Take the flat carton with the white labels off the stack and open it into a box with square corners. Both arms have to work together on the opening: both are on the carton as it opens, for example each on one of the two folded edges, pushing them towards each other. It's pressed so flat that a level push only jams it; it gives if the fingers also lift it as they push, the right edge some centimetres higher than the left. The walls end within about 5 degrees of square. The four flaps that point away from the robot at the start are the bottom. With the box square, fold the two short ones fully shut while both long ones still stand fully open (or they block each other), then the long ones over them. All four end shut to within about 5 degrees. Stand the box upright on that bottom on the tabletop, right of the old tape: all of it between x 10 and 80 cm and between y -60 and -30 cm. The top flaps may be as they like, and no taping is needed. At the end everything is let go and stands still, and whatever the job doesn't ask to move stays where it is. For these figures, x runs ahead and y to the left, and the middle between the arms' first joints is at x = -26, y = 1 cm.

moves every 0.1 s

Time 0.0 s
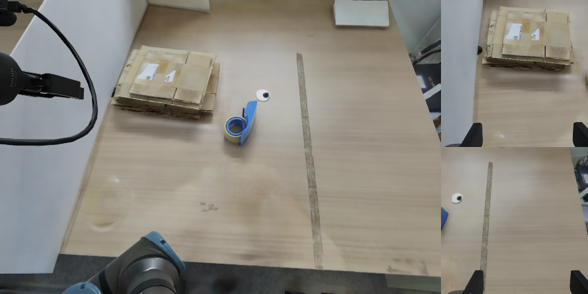C563 R596589308503585552600501493087 L417593324506587549599499490088

R493504506499503501500 L500503505499503501500
R487508511499506502500 L500507511498505502500
R469519525497513504500 L500515524496512505490
R458526535496517505500 L500521534495517508490
R446532544495521506494 L500526542494522510482
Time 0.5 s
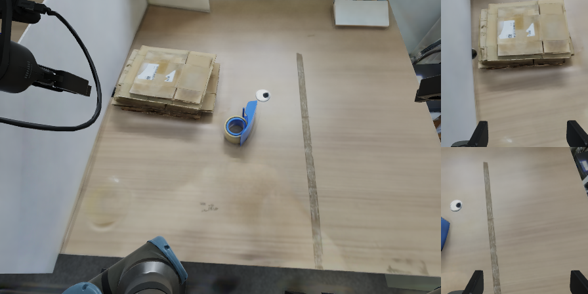C563 R585596317507588548597505476087 L417599333507590543596505474078

R446532545495522506494 L500527544494522510492
R444532546495523507492 L500527544493522510485
R444532546495523507500 L500527544493522510492
R443532546495523507500 L500527544493522510484
R443532546495523507500 L500527545493522509491
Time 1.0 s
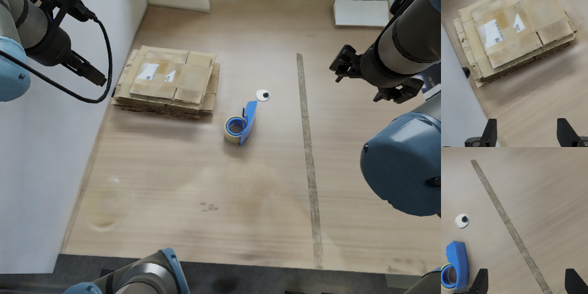C563 R560611337513592537581511443079 L416612353506595531580514442058

R443532546495523507495 L500527545493522509485
R443533546494523507495 L500527545493522509492
R443532546494523507493 L500528544494522510485
R443533546494523507500 L500528544494522510491
R443533545495523507495 L500527544493523510485
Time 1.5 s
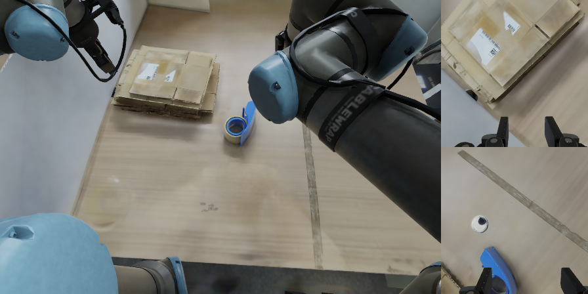C563 R534626358514596523554512417072 L416624373500598519553516416039

R443533545495523507500 L500527545493523510492
R443533545495523507495 L500527545493523510484
R443533546495523507500 L499528544493522510491
R443534546494523507495 L499527545493522510484
R443534546494523507500 L500528544493522509491
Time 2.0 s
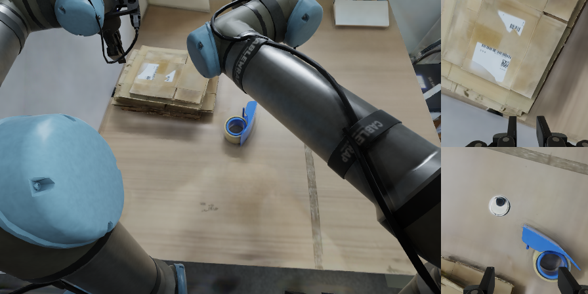C563 R508640379509599511519509402066 L416637393489599510518512402019

R443534545494523507495 L500528545493522509485
R443533545495523506500 L500528545493522509492
R448530541495521506500 L500526541494520509487
R453528537496519505500 L500523536494518508494
R468520526497513504500 L500516525496513506492
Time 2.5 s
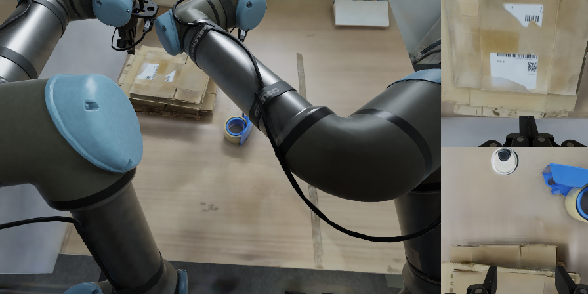C563 R485654398502600501486502401062 L416648411479598505485502401002

R478514518498509503500 L500511517497509504500
R490506507499504501500 L500505507499504502500
R496503503 L500502504
hold
hold
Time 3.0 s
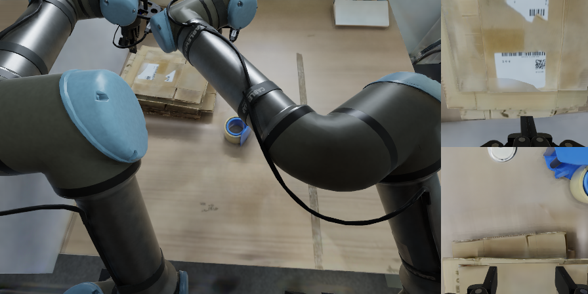C563 R481656401500600500480500402062 L416650414476597504480500402000

hold
R499508500 L496510502
R499516499 L490519503
R499529499 L482534503
R500536499 L478543503
R500542500 L483548503
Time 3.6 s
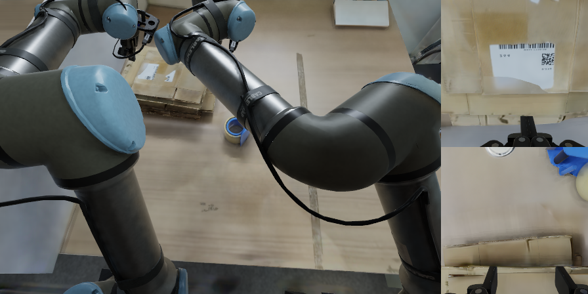C563 R481666400500600500480500402062 L410662415476597505480500402000

R500545499 L489547502
R500534500 L496533500
R500522500 L497521499
R500508500 L499508499
R500505499 L499504499
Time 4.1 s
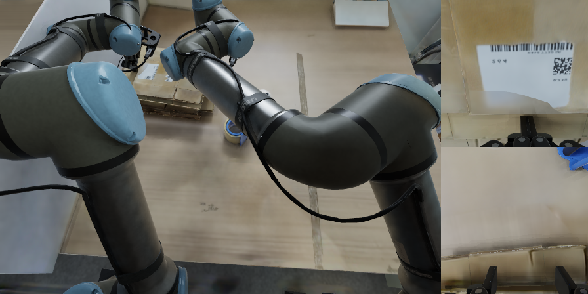C563 R481677400500600500480500402062 L408673416476597505480500402000

L500501499
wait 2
L504501499
L508501498
L512500497
L514500496
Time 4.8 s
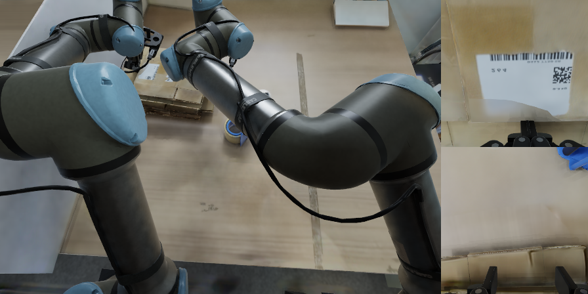C563 R481677400500600500480500402062 L411674415476597504480500402000

L512498497
L509499498
L504498499
L502499500
hold
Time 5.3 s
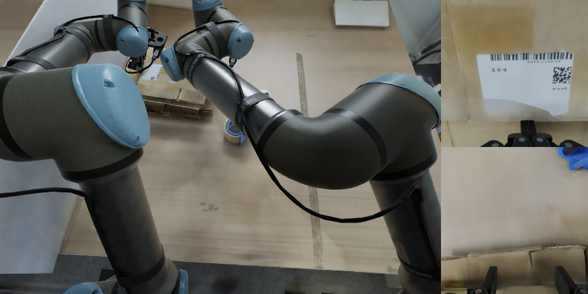C563 R481677400500600500480500402062 L414674414476597504480500402000

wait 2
L502499500
L503499499
L503499499
L503499499
L503500500
L502500500
L502500500
L502500500
L502500500
L502500500
R498497501 L502500499
R498495501 L502500499
R497491501 L503499499
R497489501 L504498499
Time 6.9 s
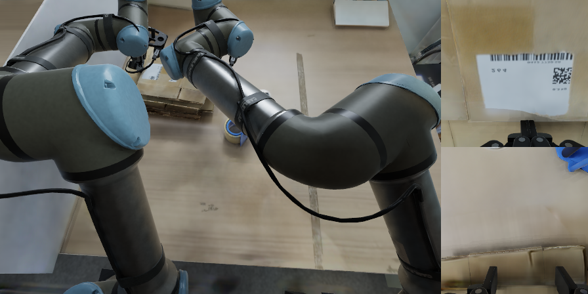C563 R481676400501600500480500402062 L414673414476597505480500402000

R496486501 L504497499
R495484501 L505497499
R495483501 L505495500
R494483501 L504494500
R496490501 L504491500
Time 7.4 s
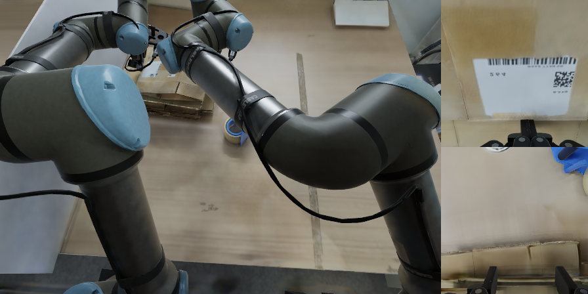C563 R481672400501600500480500402062 L414671414476597504480500402000

R497496500 L503489499
R499505499 L505486499
R500509499 L505485499
R500511500 L507484499
R500511500 L507483499
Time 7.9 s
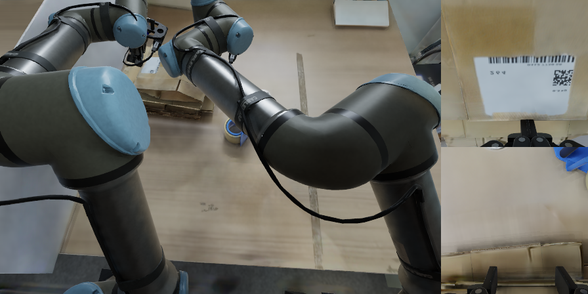C563 R481675400501600500480500402062 L416665414476597504480499402000

R500510500 L509483499
R500510500500500502500 L510484499
R500505500501500507500 L511484498
R500502500502500511500 L512484497
R500495500503500515500 L514485497
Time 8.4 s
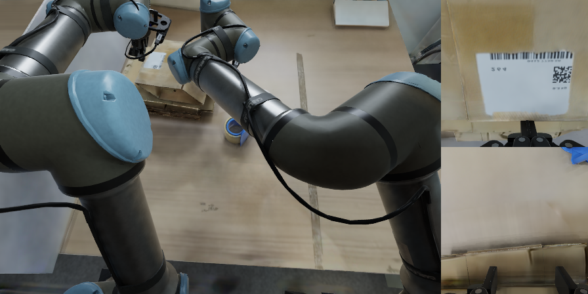C563 R481678400492600502480500402062 L421658413476597504480499402000

R499493501504500516500 L516485497
R499493501504500517500 L518487497
R498493501504500517500 L519488496
R498493501503500517500 L520491496
R498493501503500516500 L520492496
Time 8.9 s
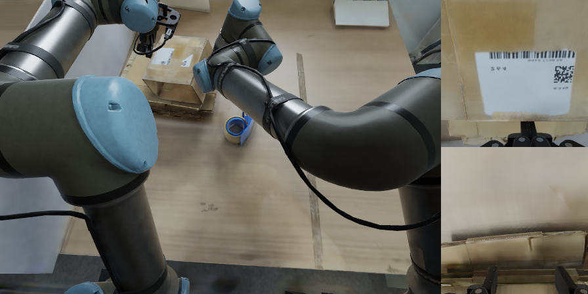C563 R480676400466594507479500402062 L429653411476597504480499402000

R499494501503500513500 L517495497
R499495501503500510500 L515496497
R500496501502500505500 L511498498
R500497501 L508498498
R500497501 L503499499
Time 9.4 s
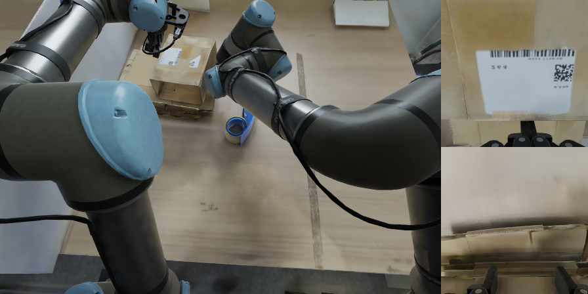C563 R479676401456589509479500402062 L435652410476597504480500402000

R500497500
R500497500
R500498500
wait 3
R504498499 L499494501
R508496499 L498489501
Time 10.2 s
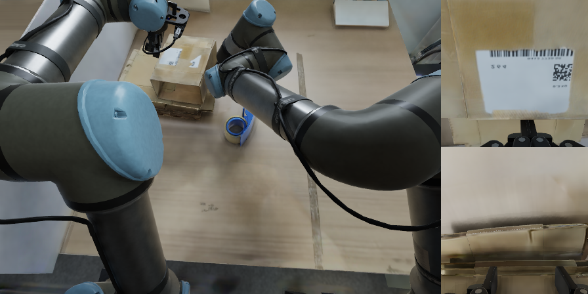C563 R480675400456589509479500402062 L435651410476597504480500402000

R517492496 L499480497502500499500
R523489494 L500475494505501498500
R532477486498494507500 L509479480512502494514
R536467480497488513500 L518487470518503491510
R541457473496483518508 L526494459524503488520
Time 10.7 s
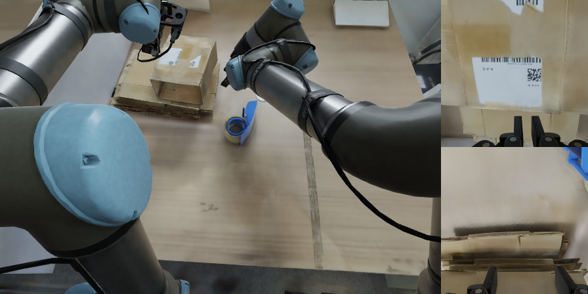C563 R492665395447585503489496401062 L439643402484596521478518404012

R541455471496483518508 L528494459526503488508
R542453470496482519512 L528495457526503488519
R541453470496482519505 L528496458525504488511
R539454471496483518509 L525498462525504488515
R538454473497484518506 L523500465524503488507
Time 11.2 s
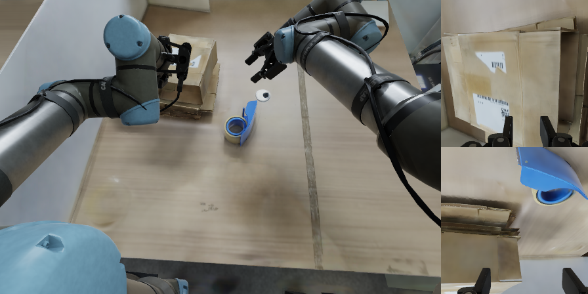C563 R511645381427565480518490402077 L452642384504581559481558421033

R534460476497485517509 L520502469523503489506
R531464478498486516500 L518504471522503489500
R526471481497487514507 L513505478517502492500
R525476483497488513500 L509505484513501493500
R523480483497488512500 L504503493506501497500
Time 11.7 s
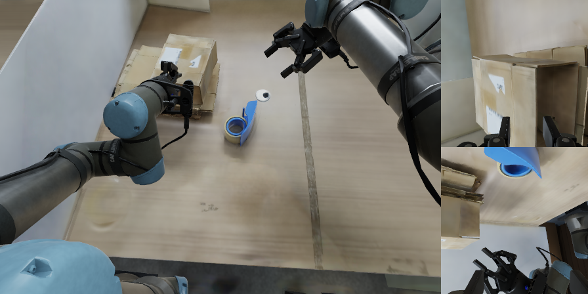C563 R524630371421546460541492409086 L458643373516560579488580441036

R524481482498488512500 L501503497503501498500
R525483480498488513500
R526483480497488514500
R521488483497490512500
R516492487498491509500
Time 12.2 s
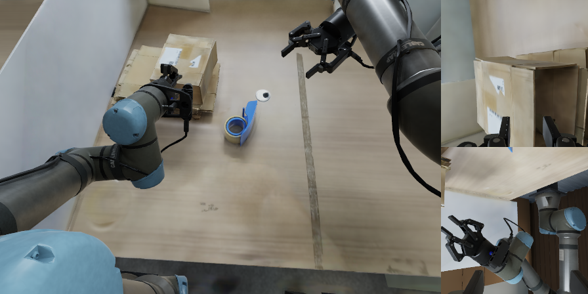C563 R534622362422529445558499418087 L458643373517559579488581443036

R508498494499495505500
R504500498
R501502501
R501501501
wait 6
L501503503505500499500
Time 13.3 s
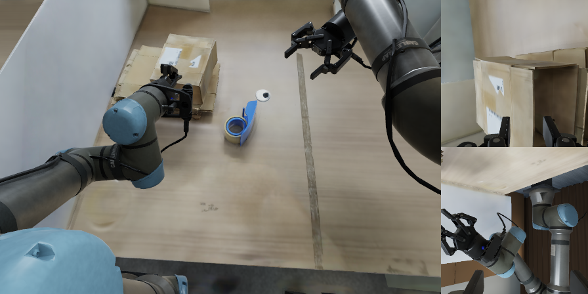C563 R535621361423526442560500420087 L458643373517558580488581443036

L501507505511500498500
L501511507516500497500
L501512508518500496500
L502512511518500496500
L503512513518500496500
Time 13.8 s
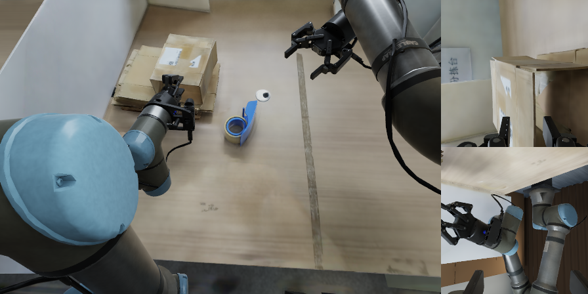C563 R535621361423526442560500420087 L459648377519536591493593465036

L504508519516500497500
L505506524515500497500
L507503528513500497500
L507503528513500497500
L507501526512500497500
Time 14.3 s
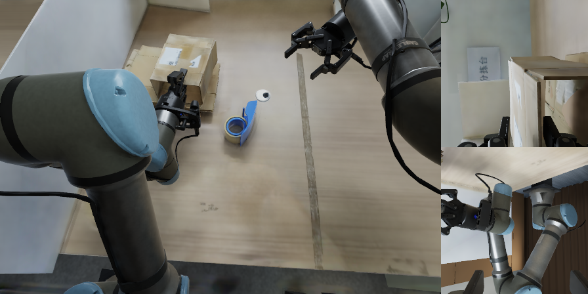C563 R535621361423526442560500420087 L461650388520513597497599487036

L506501525511500497500
L504500518508500498500
L503500513506500499500
L502500505503500500464
L502500502501500500464
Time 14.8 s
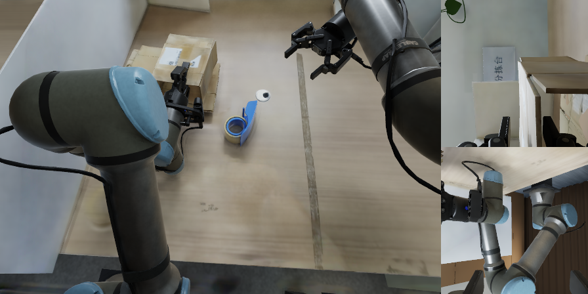C563 R535621361423526442560500420087 L463650395520503598499600497028

L501500500500500500464
L500500500500501500481
hold
hold
hold
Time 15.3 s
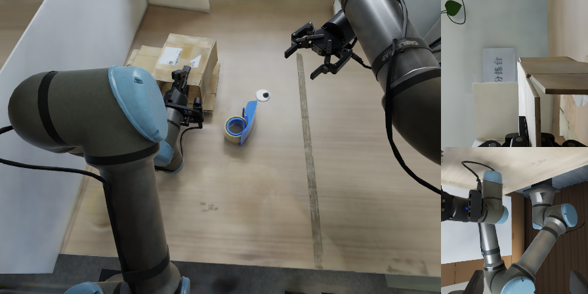C563 R535621361423526442560500420087 L463650395521503598499600497004

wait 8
L500495500
L500490500
L501477499
L501468499
L506463488500503500496
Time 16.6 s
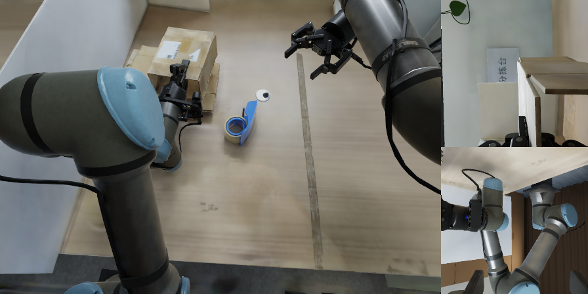C563 R535621361423526442560500420087 L463642394521503598499600497004

L510465479499506500496
L519471459498512501496
L525475447498515501496
L530479437498518502496
L530478437498518502496
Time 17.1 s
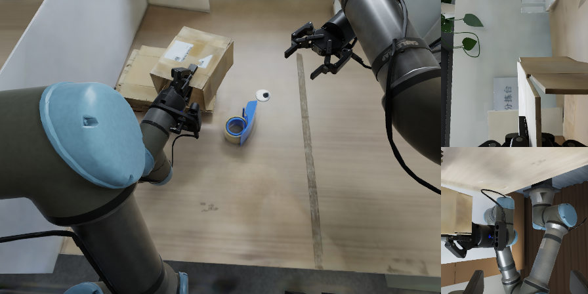C563 R535621361423526442560500420087 L473630374541506591497600495004

L529478437497518502496
L529479436497518501496
L529479436497518501496
L529479436498518502496
L530480440498518502496
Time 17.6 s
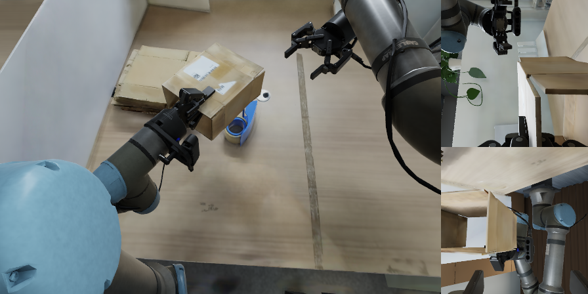C563 R535621361423526442560500420087 L486620345565511575492599492004

L530482443498518502496
L535486459498516501496
L540490472499513501496
L535495489499508501496
L525498496499505501496
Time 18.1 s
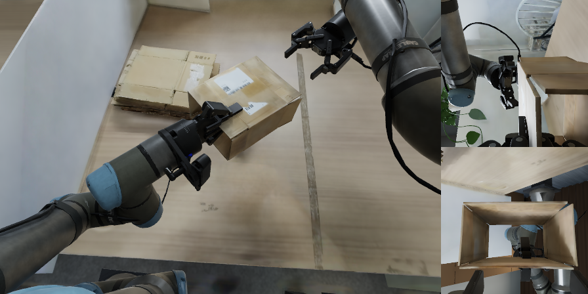C563 R535621361423526442560500420087 L502615330579514560489599492004

L511499501
L505500500
hold
hold
R492508503
R485515505
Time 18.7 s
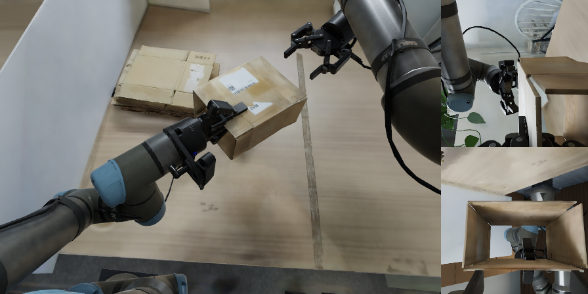C563 R534622362423526442560500420087 L504615330579515559488599492004

R472527509
R466532511
R465534511
R469530510
R470516498
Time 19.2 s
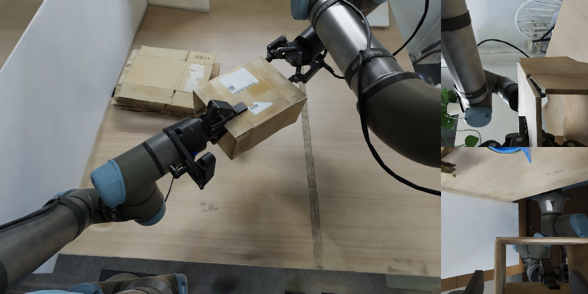C563 R520635366423526442560500420087 L504615330579515559488599492004

R469505488
R487497477
R506496477
R515497474
R511498472
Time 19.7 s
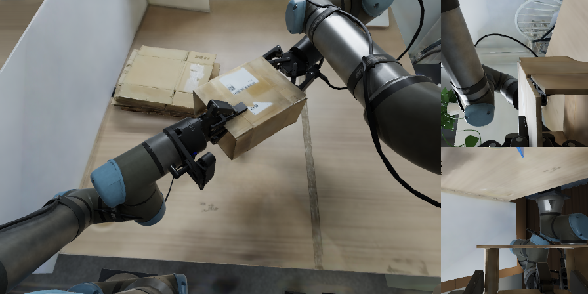C563 R518636357423525442560499420087 L504615330579514559488599492004

R501497470
R495496471
R489495478
R489496484
R500498497
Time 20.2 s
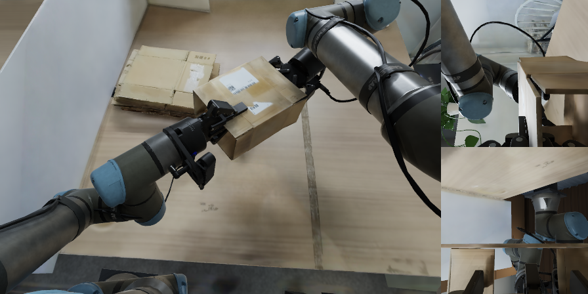C563 R516635347423526442560500420087 L504615330579514559488599492004

R512500506
R528502517
R537504522
R539504508
R535502492
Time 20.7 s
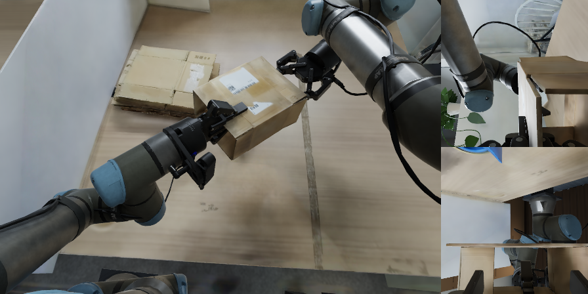C563 R529637352423526442560500420087 L504615330579514559488599492004

R526501476
R522498475
R502497474
R485496475
R475496494
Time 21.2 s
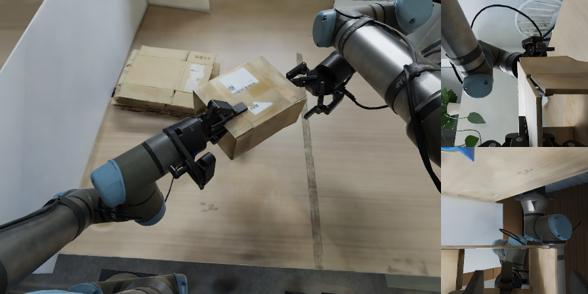C563 R532636342423525442560500420087 L504615330579515559488599492004

R479497512
R479498524
R476499520
R472498511
R470498505
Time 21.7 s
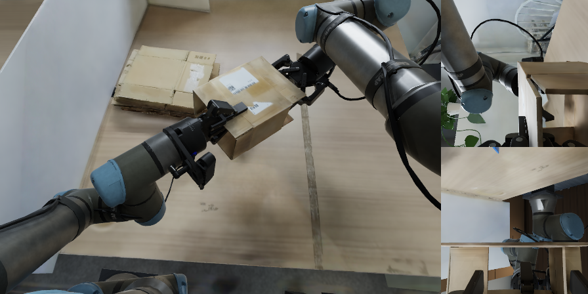C563 R521636349423526442560500420087 L504615330579515559488599492004

R474498497
R480497494
R501497502
R517498512
R535496523
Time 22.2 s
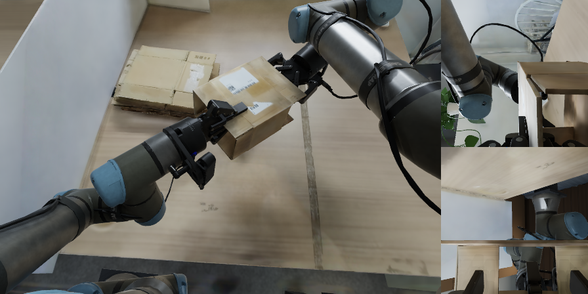C563 R519635351423526442560500420087 L504615330579515559488599492004

R540495525
R528476518
R514460509
R501456501
R500463500
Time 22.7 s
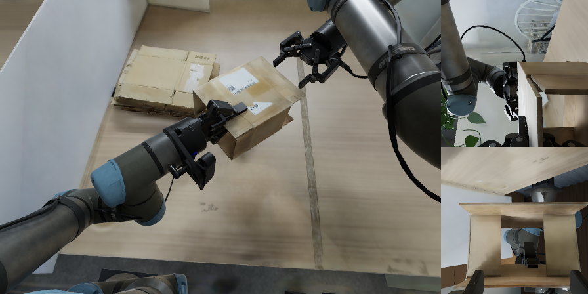C563 R528623357423525442560499420087 L504615330579515559488599492004

R499480498
R499490499
R500497499
R500498499
R500498499
R500498499
hold
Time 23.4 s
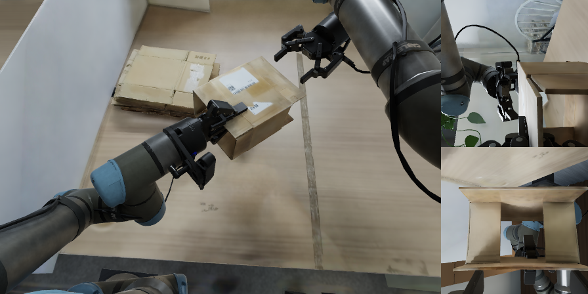C563 R528619356423526442560500420087 L504615330579515559488599492004

hold
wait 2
R499492500
R497484500
R487484492
R476490484
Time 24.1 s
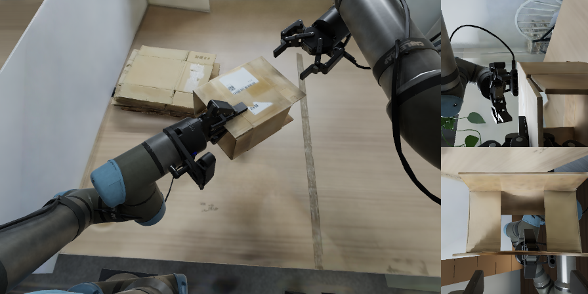C563 R526615355423526442560500420087 L504615330579515559488599492004

R480509485
R490523493
R493531495
R486529491
R483520489
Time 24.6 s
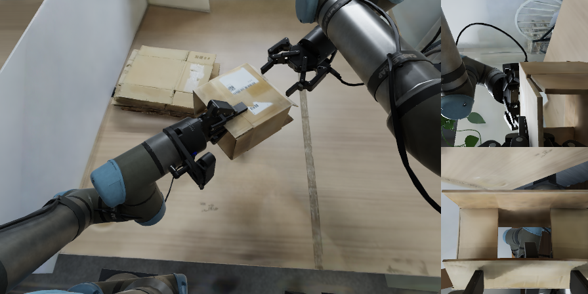C563 R519624350423526442560500420087 L504615330579515559488599492004

R485512490
R504507503
R520507515
R534514526
R535523527
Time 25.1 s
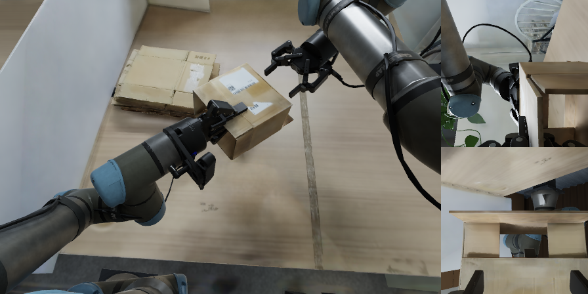C563 R524629354423526442560500420087 L504615330579515559488599492004

R520541516
R505554504
R493559495
R493555495
R484532489
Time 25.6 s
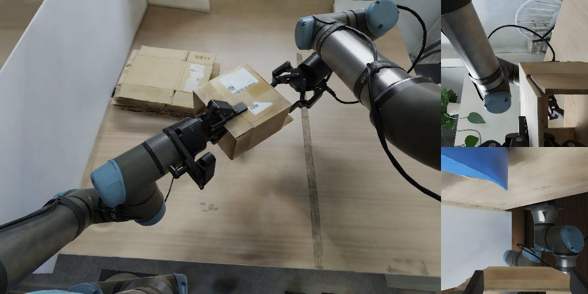C563 R526650355423526442560500420087 L504615330579515559488599492004

R476513482
R482487487
R495475497
R500468501
R496468497
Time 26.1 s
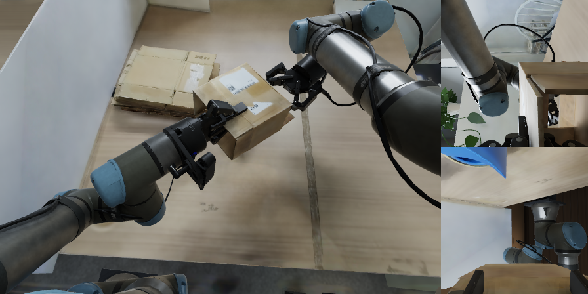C563 R521644351423526442560500420087 L504615330579515559488599492004

R488473491
R483476489
R485486489
R490493493
R502496501
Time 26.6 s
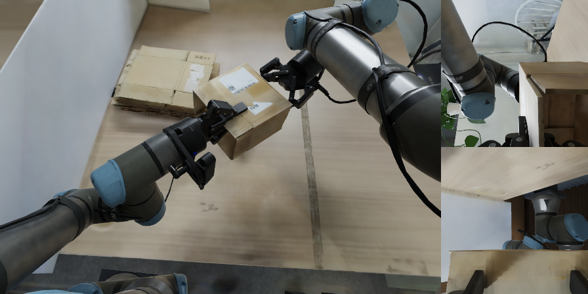C563 R516637347423526442560500420087 L504615330579515559488599492004

R509494508
R522490517
R528490522
R525491520
R518494514
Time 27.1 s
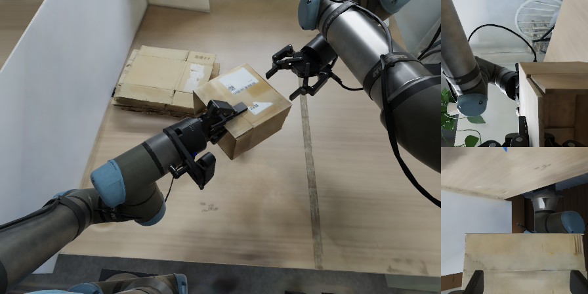C563 R525632354423526442560500420087 L504615330579515559488599492004

R508499506
R504500503
R500502501
R500502501
R500502501
hold
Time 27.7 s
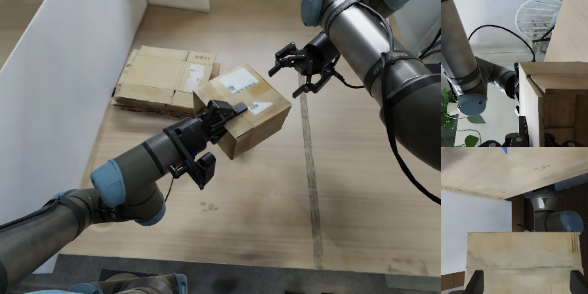C563 R526632355423526442560500420087 L504615330579515559488599492004

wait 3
R510494499502500497500 L503501500499501502496
R520489499504500494500 L505501500498502505496
R542476498509500488500 L509502499497504510496
R555468498512500485500 L511503498496505514496
R567460497514501482500 L514504498495506517496
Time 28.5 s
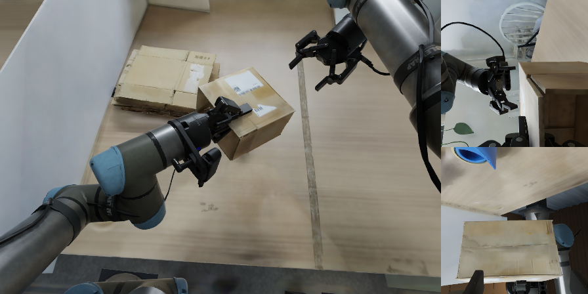C563 R541624355428543446560500420087 L507617330579528554475596488004

R569459497514500481500 L515504498495507517496
R570461492515500481500 L517505498495507518496
R570463488515500480500 L518506498495507518496
R569468479516501480500 L530508497494508520496
R569471474516500479500 L541511497493508521496
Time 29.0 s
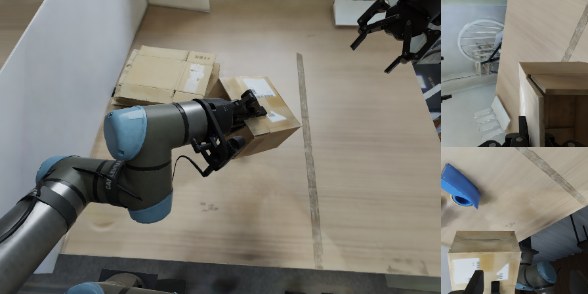C563 R573608350446574460560500420087 L517620329573555541447583484004

R568476464516500478500 L557515496493509522496
R568479459516500478500 L564519497493509523496
R567484452517501478500 L570520497492510524496
R567485450517500478500 L570520497492509524496
R566486447517500477500 L570520496492509524496
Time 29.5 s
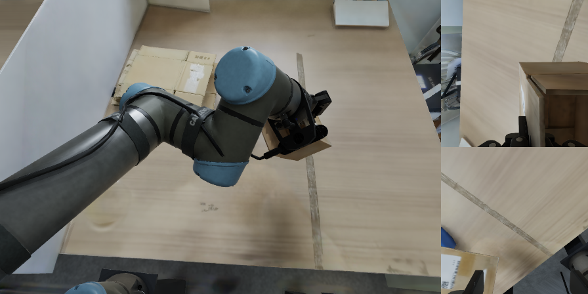C563 R604600330476595482560500420087 L546628327552582524418556485004

R566485447516500477500 L570521496492509524496
R564487447517500478500 L570522496492509524496
R561487447517500478500 L569523496492509524496
R552490449514500482500 L568526496494508520496
R544491452511500485500 L567527497495507517496
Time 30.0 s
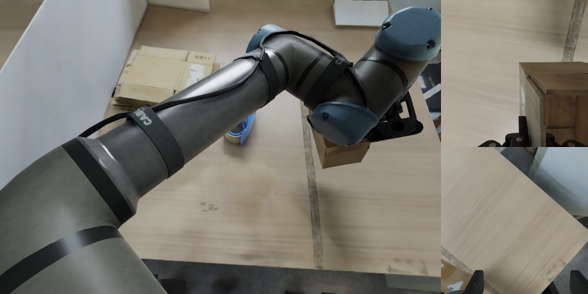C563 R631594307508599506560500420087 L577638326522597508403522493004

R535494456507500491500 L566531497496505512496
R530495457506500492500 L566532497496504511496
R526497457504500494500 L565535496497503510496
R524498457504500494500 L565536496497503510496
R521498461504500495500 L556538496497503508496
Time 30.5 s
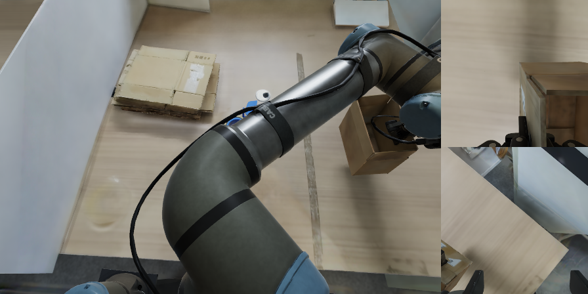C563 R644592288519597514560500420087 L607653324505600502400505498004

R518498466504501495500 L549539497497503507496
R511499479503500497500 L529542498498502505496
R505500490 L516544499
L502535499
L501522499
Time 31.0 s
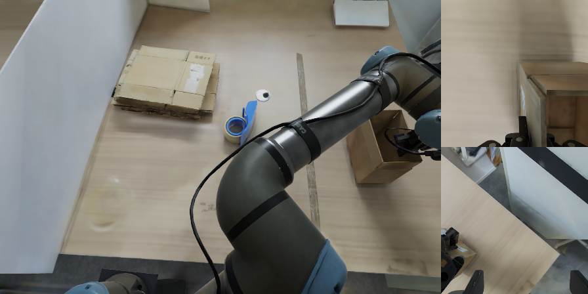C563 R647592281523596517560500420087 L617669324500600500400500501004

L500512499
L500510499
L500505500
L500503500
L500502499
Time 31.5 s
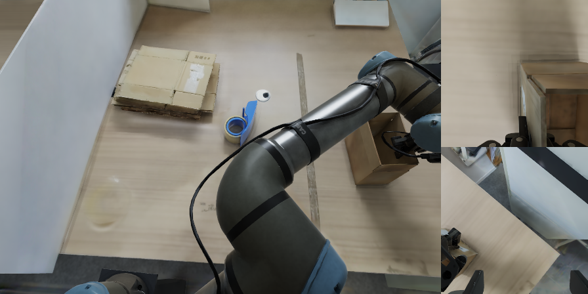C563 R647592281523596518560500420087 L617672324500600500400500501004

L500501500
hold
L500501500500500500525
L500501500500500500525
L500501500500500500525
L500500500500500500513
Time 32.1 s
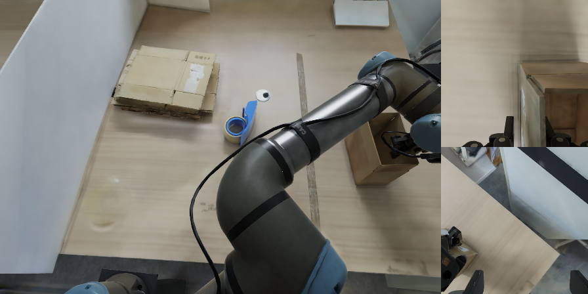C563 R647592281523596518560500420087 L617672324500600500400500501029

hold
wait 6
L500494500
L500487500
L500470500
L500458500
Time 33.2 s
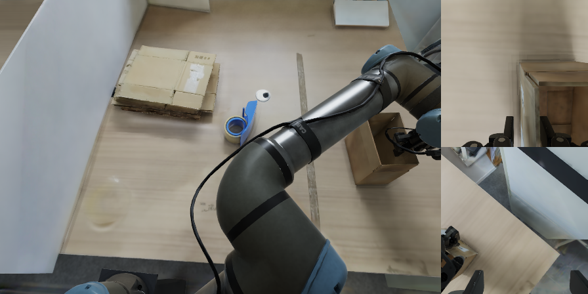C563 R647592281523596518560500420087 L617666324500600500400500501029

L497449499
L495450498
L480454491
L468455487
L466470486
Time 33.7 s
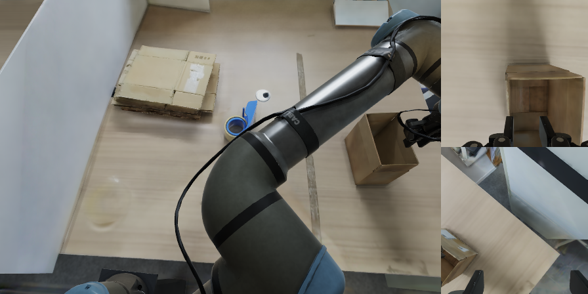C563 R647592281523596518560500420087 L609646320499600499400499501029

L477475491
L490489496
L495494498
L500498501
hold
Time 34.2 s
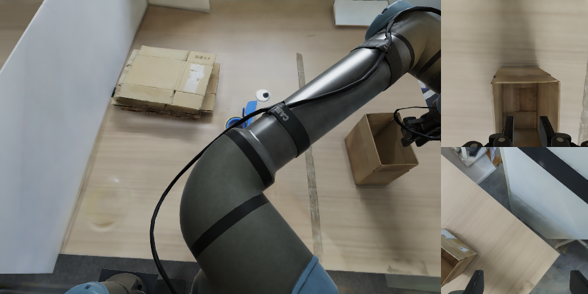C563 R647592281523596518560500420087 L605642318500600500400500501029

hold
hold
hold
hold
hold
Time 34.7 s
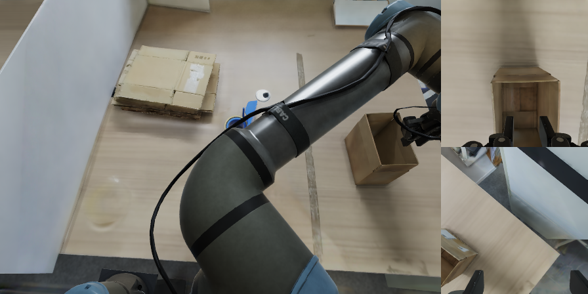C563 R647592281523596518560500420087 L605642319500600500400500501029

hold
hold
hold
hold
hold
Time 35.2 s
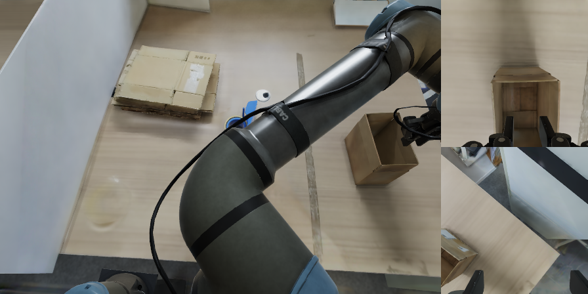C563 R647592281523596518560500420087 L605641319500600500400500501029

done
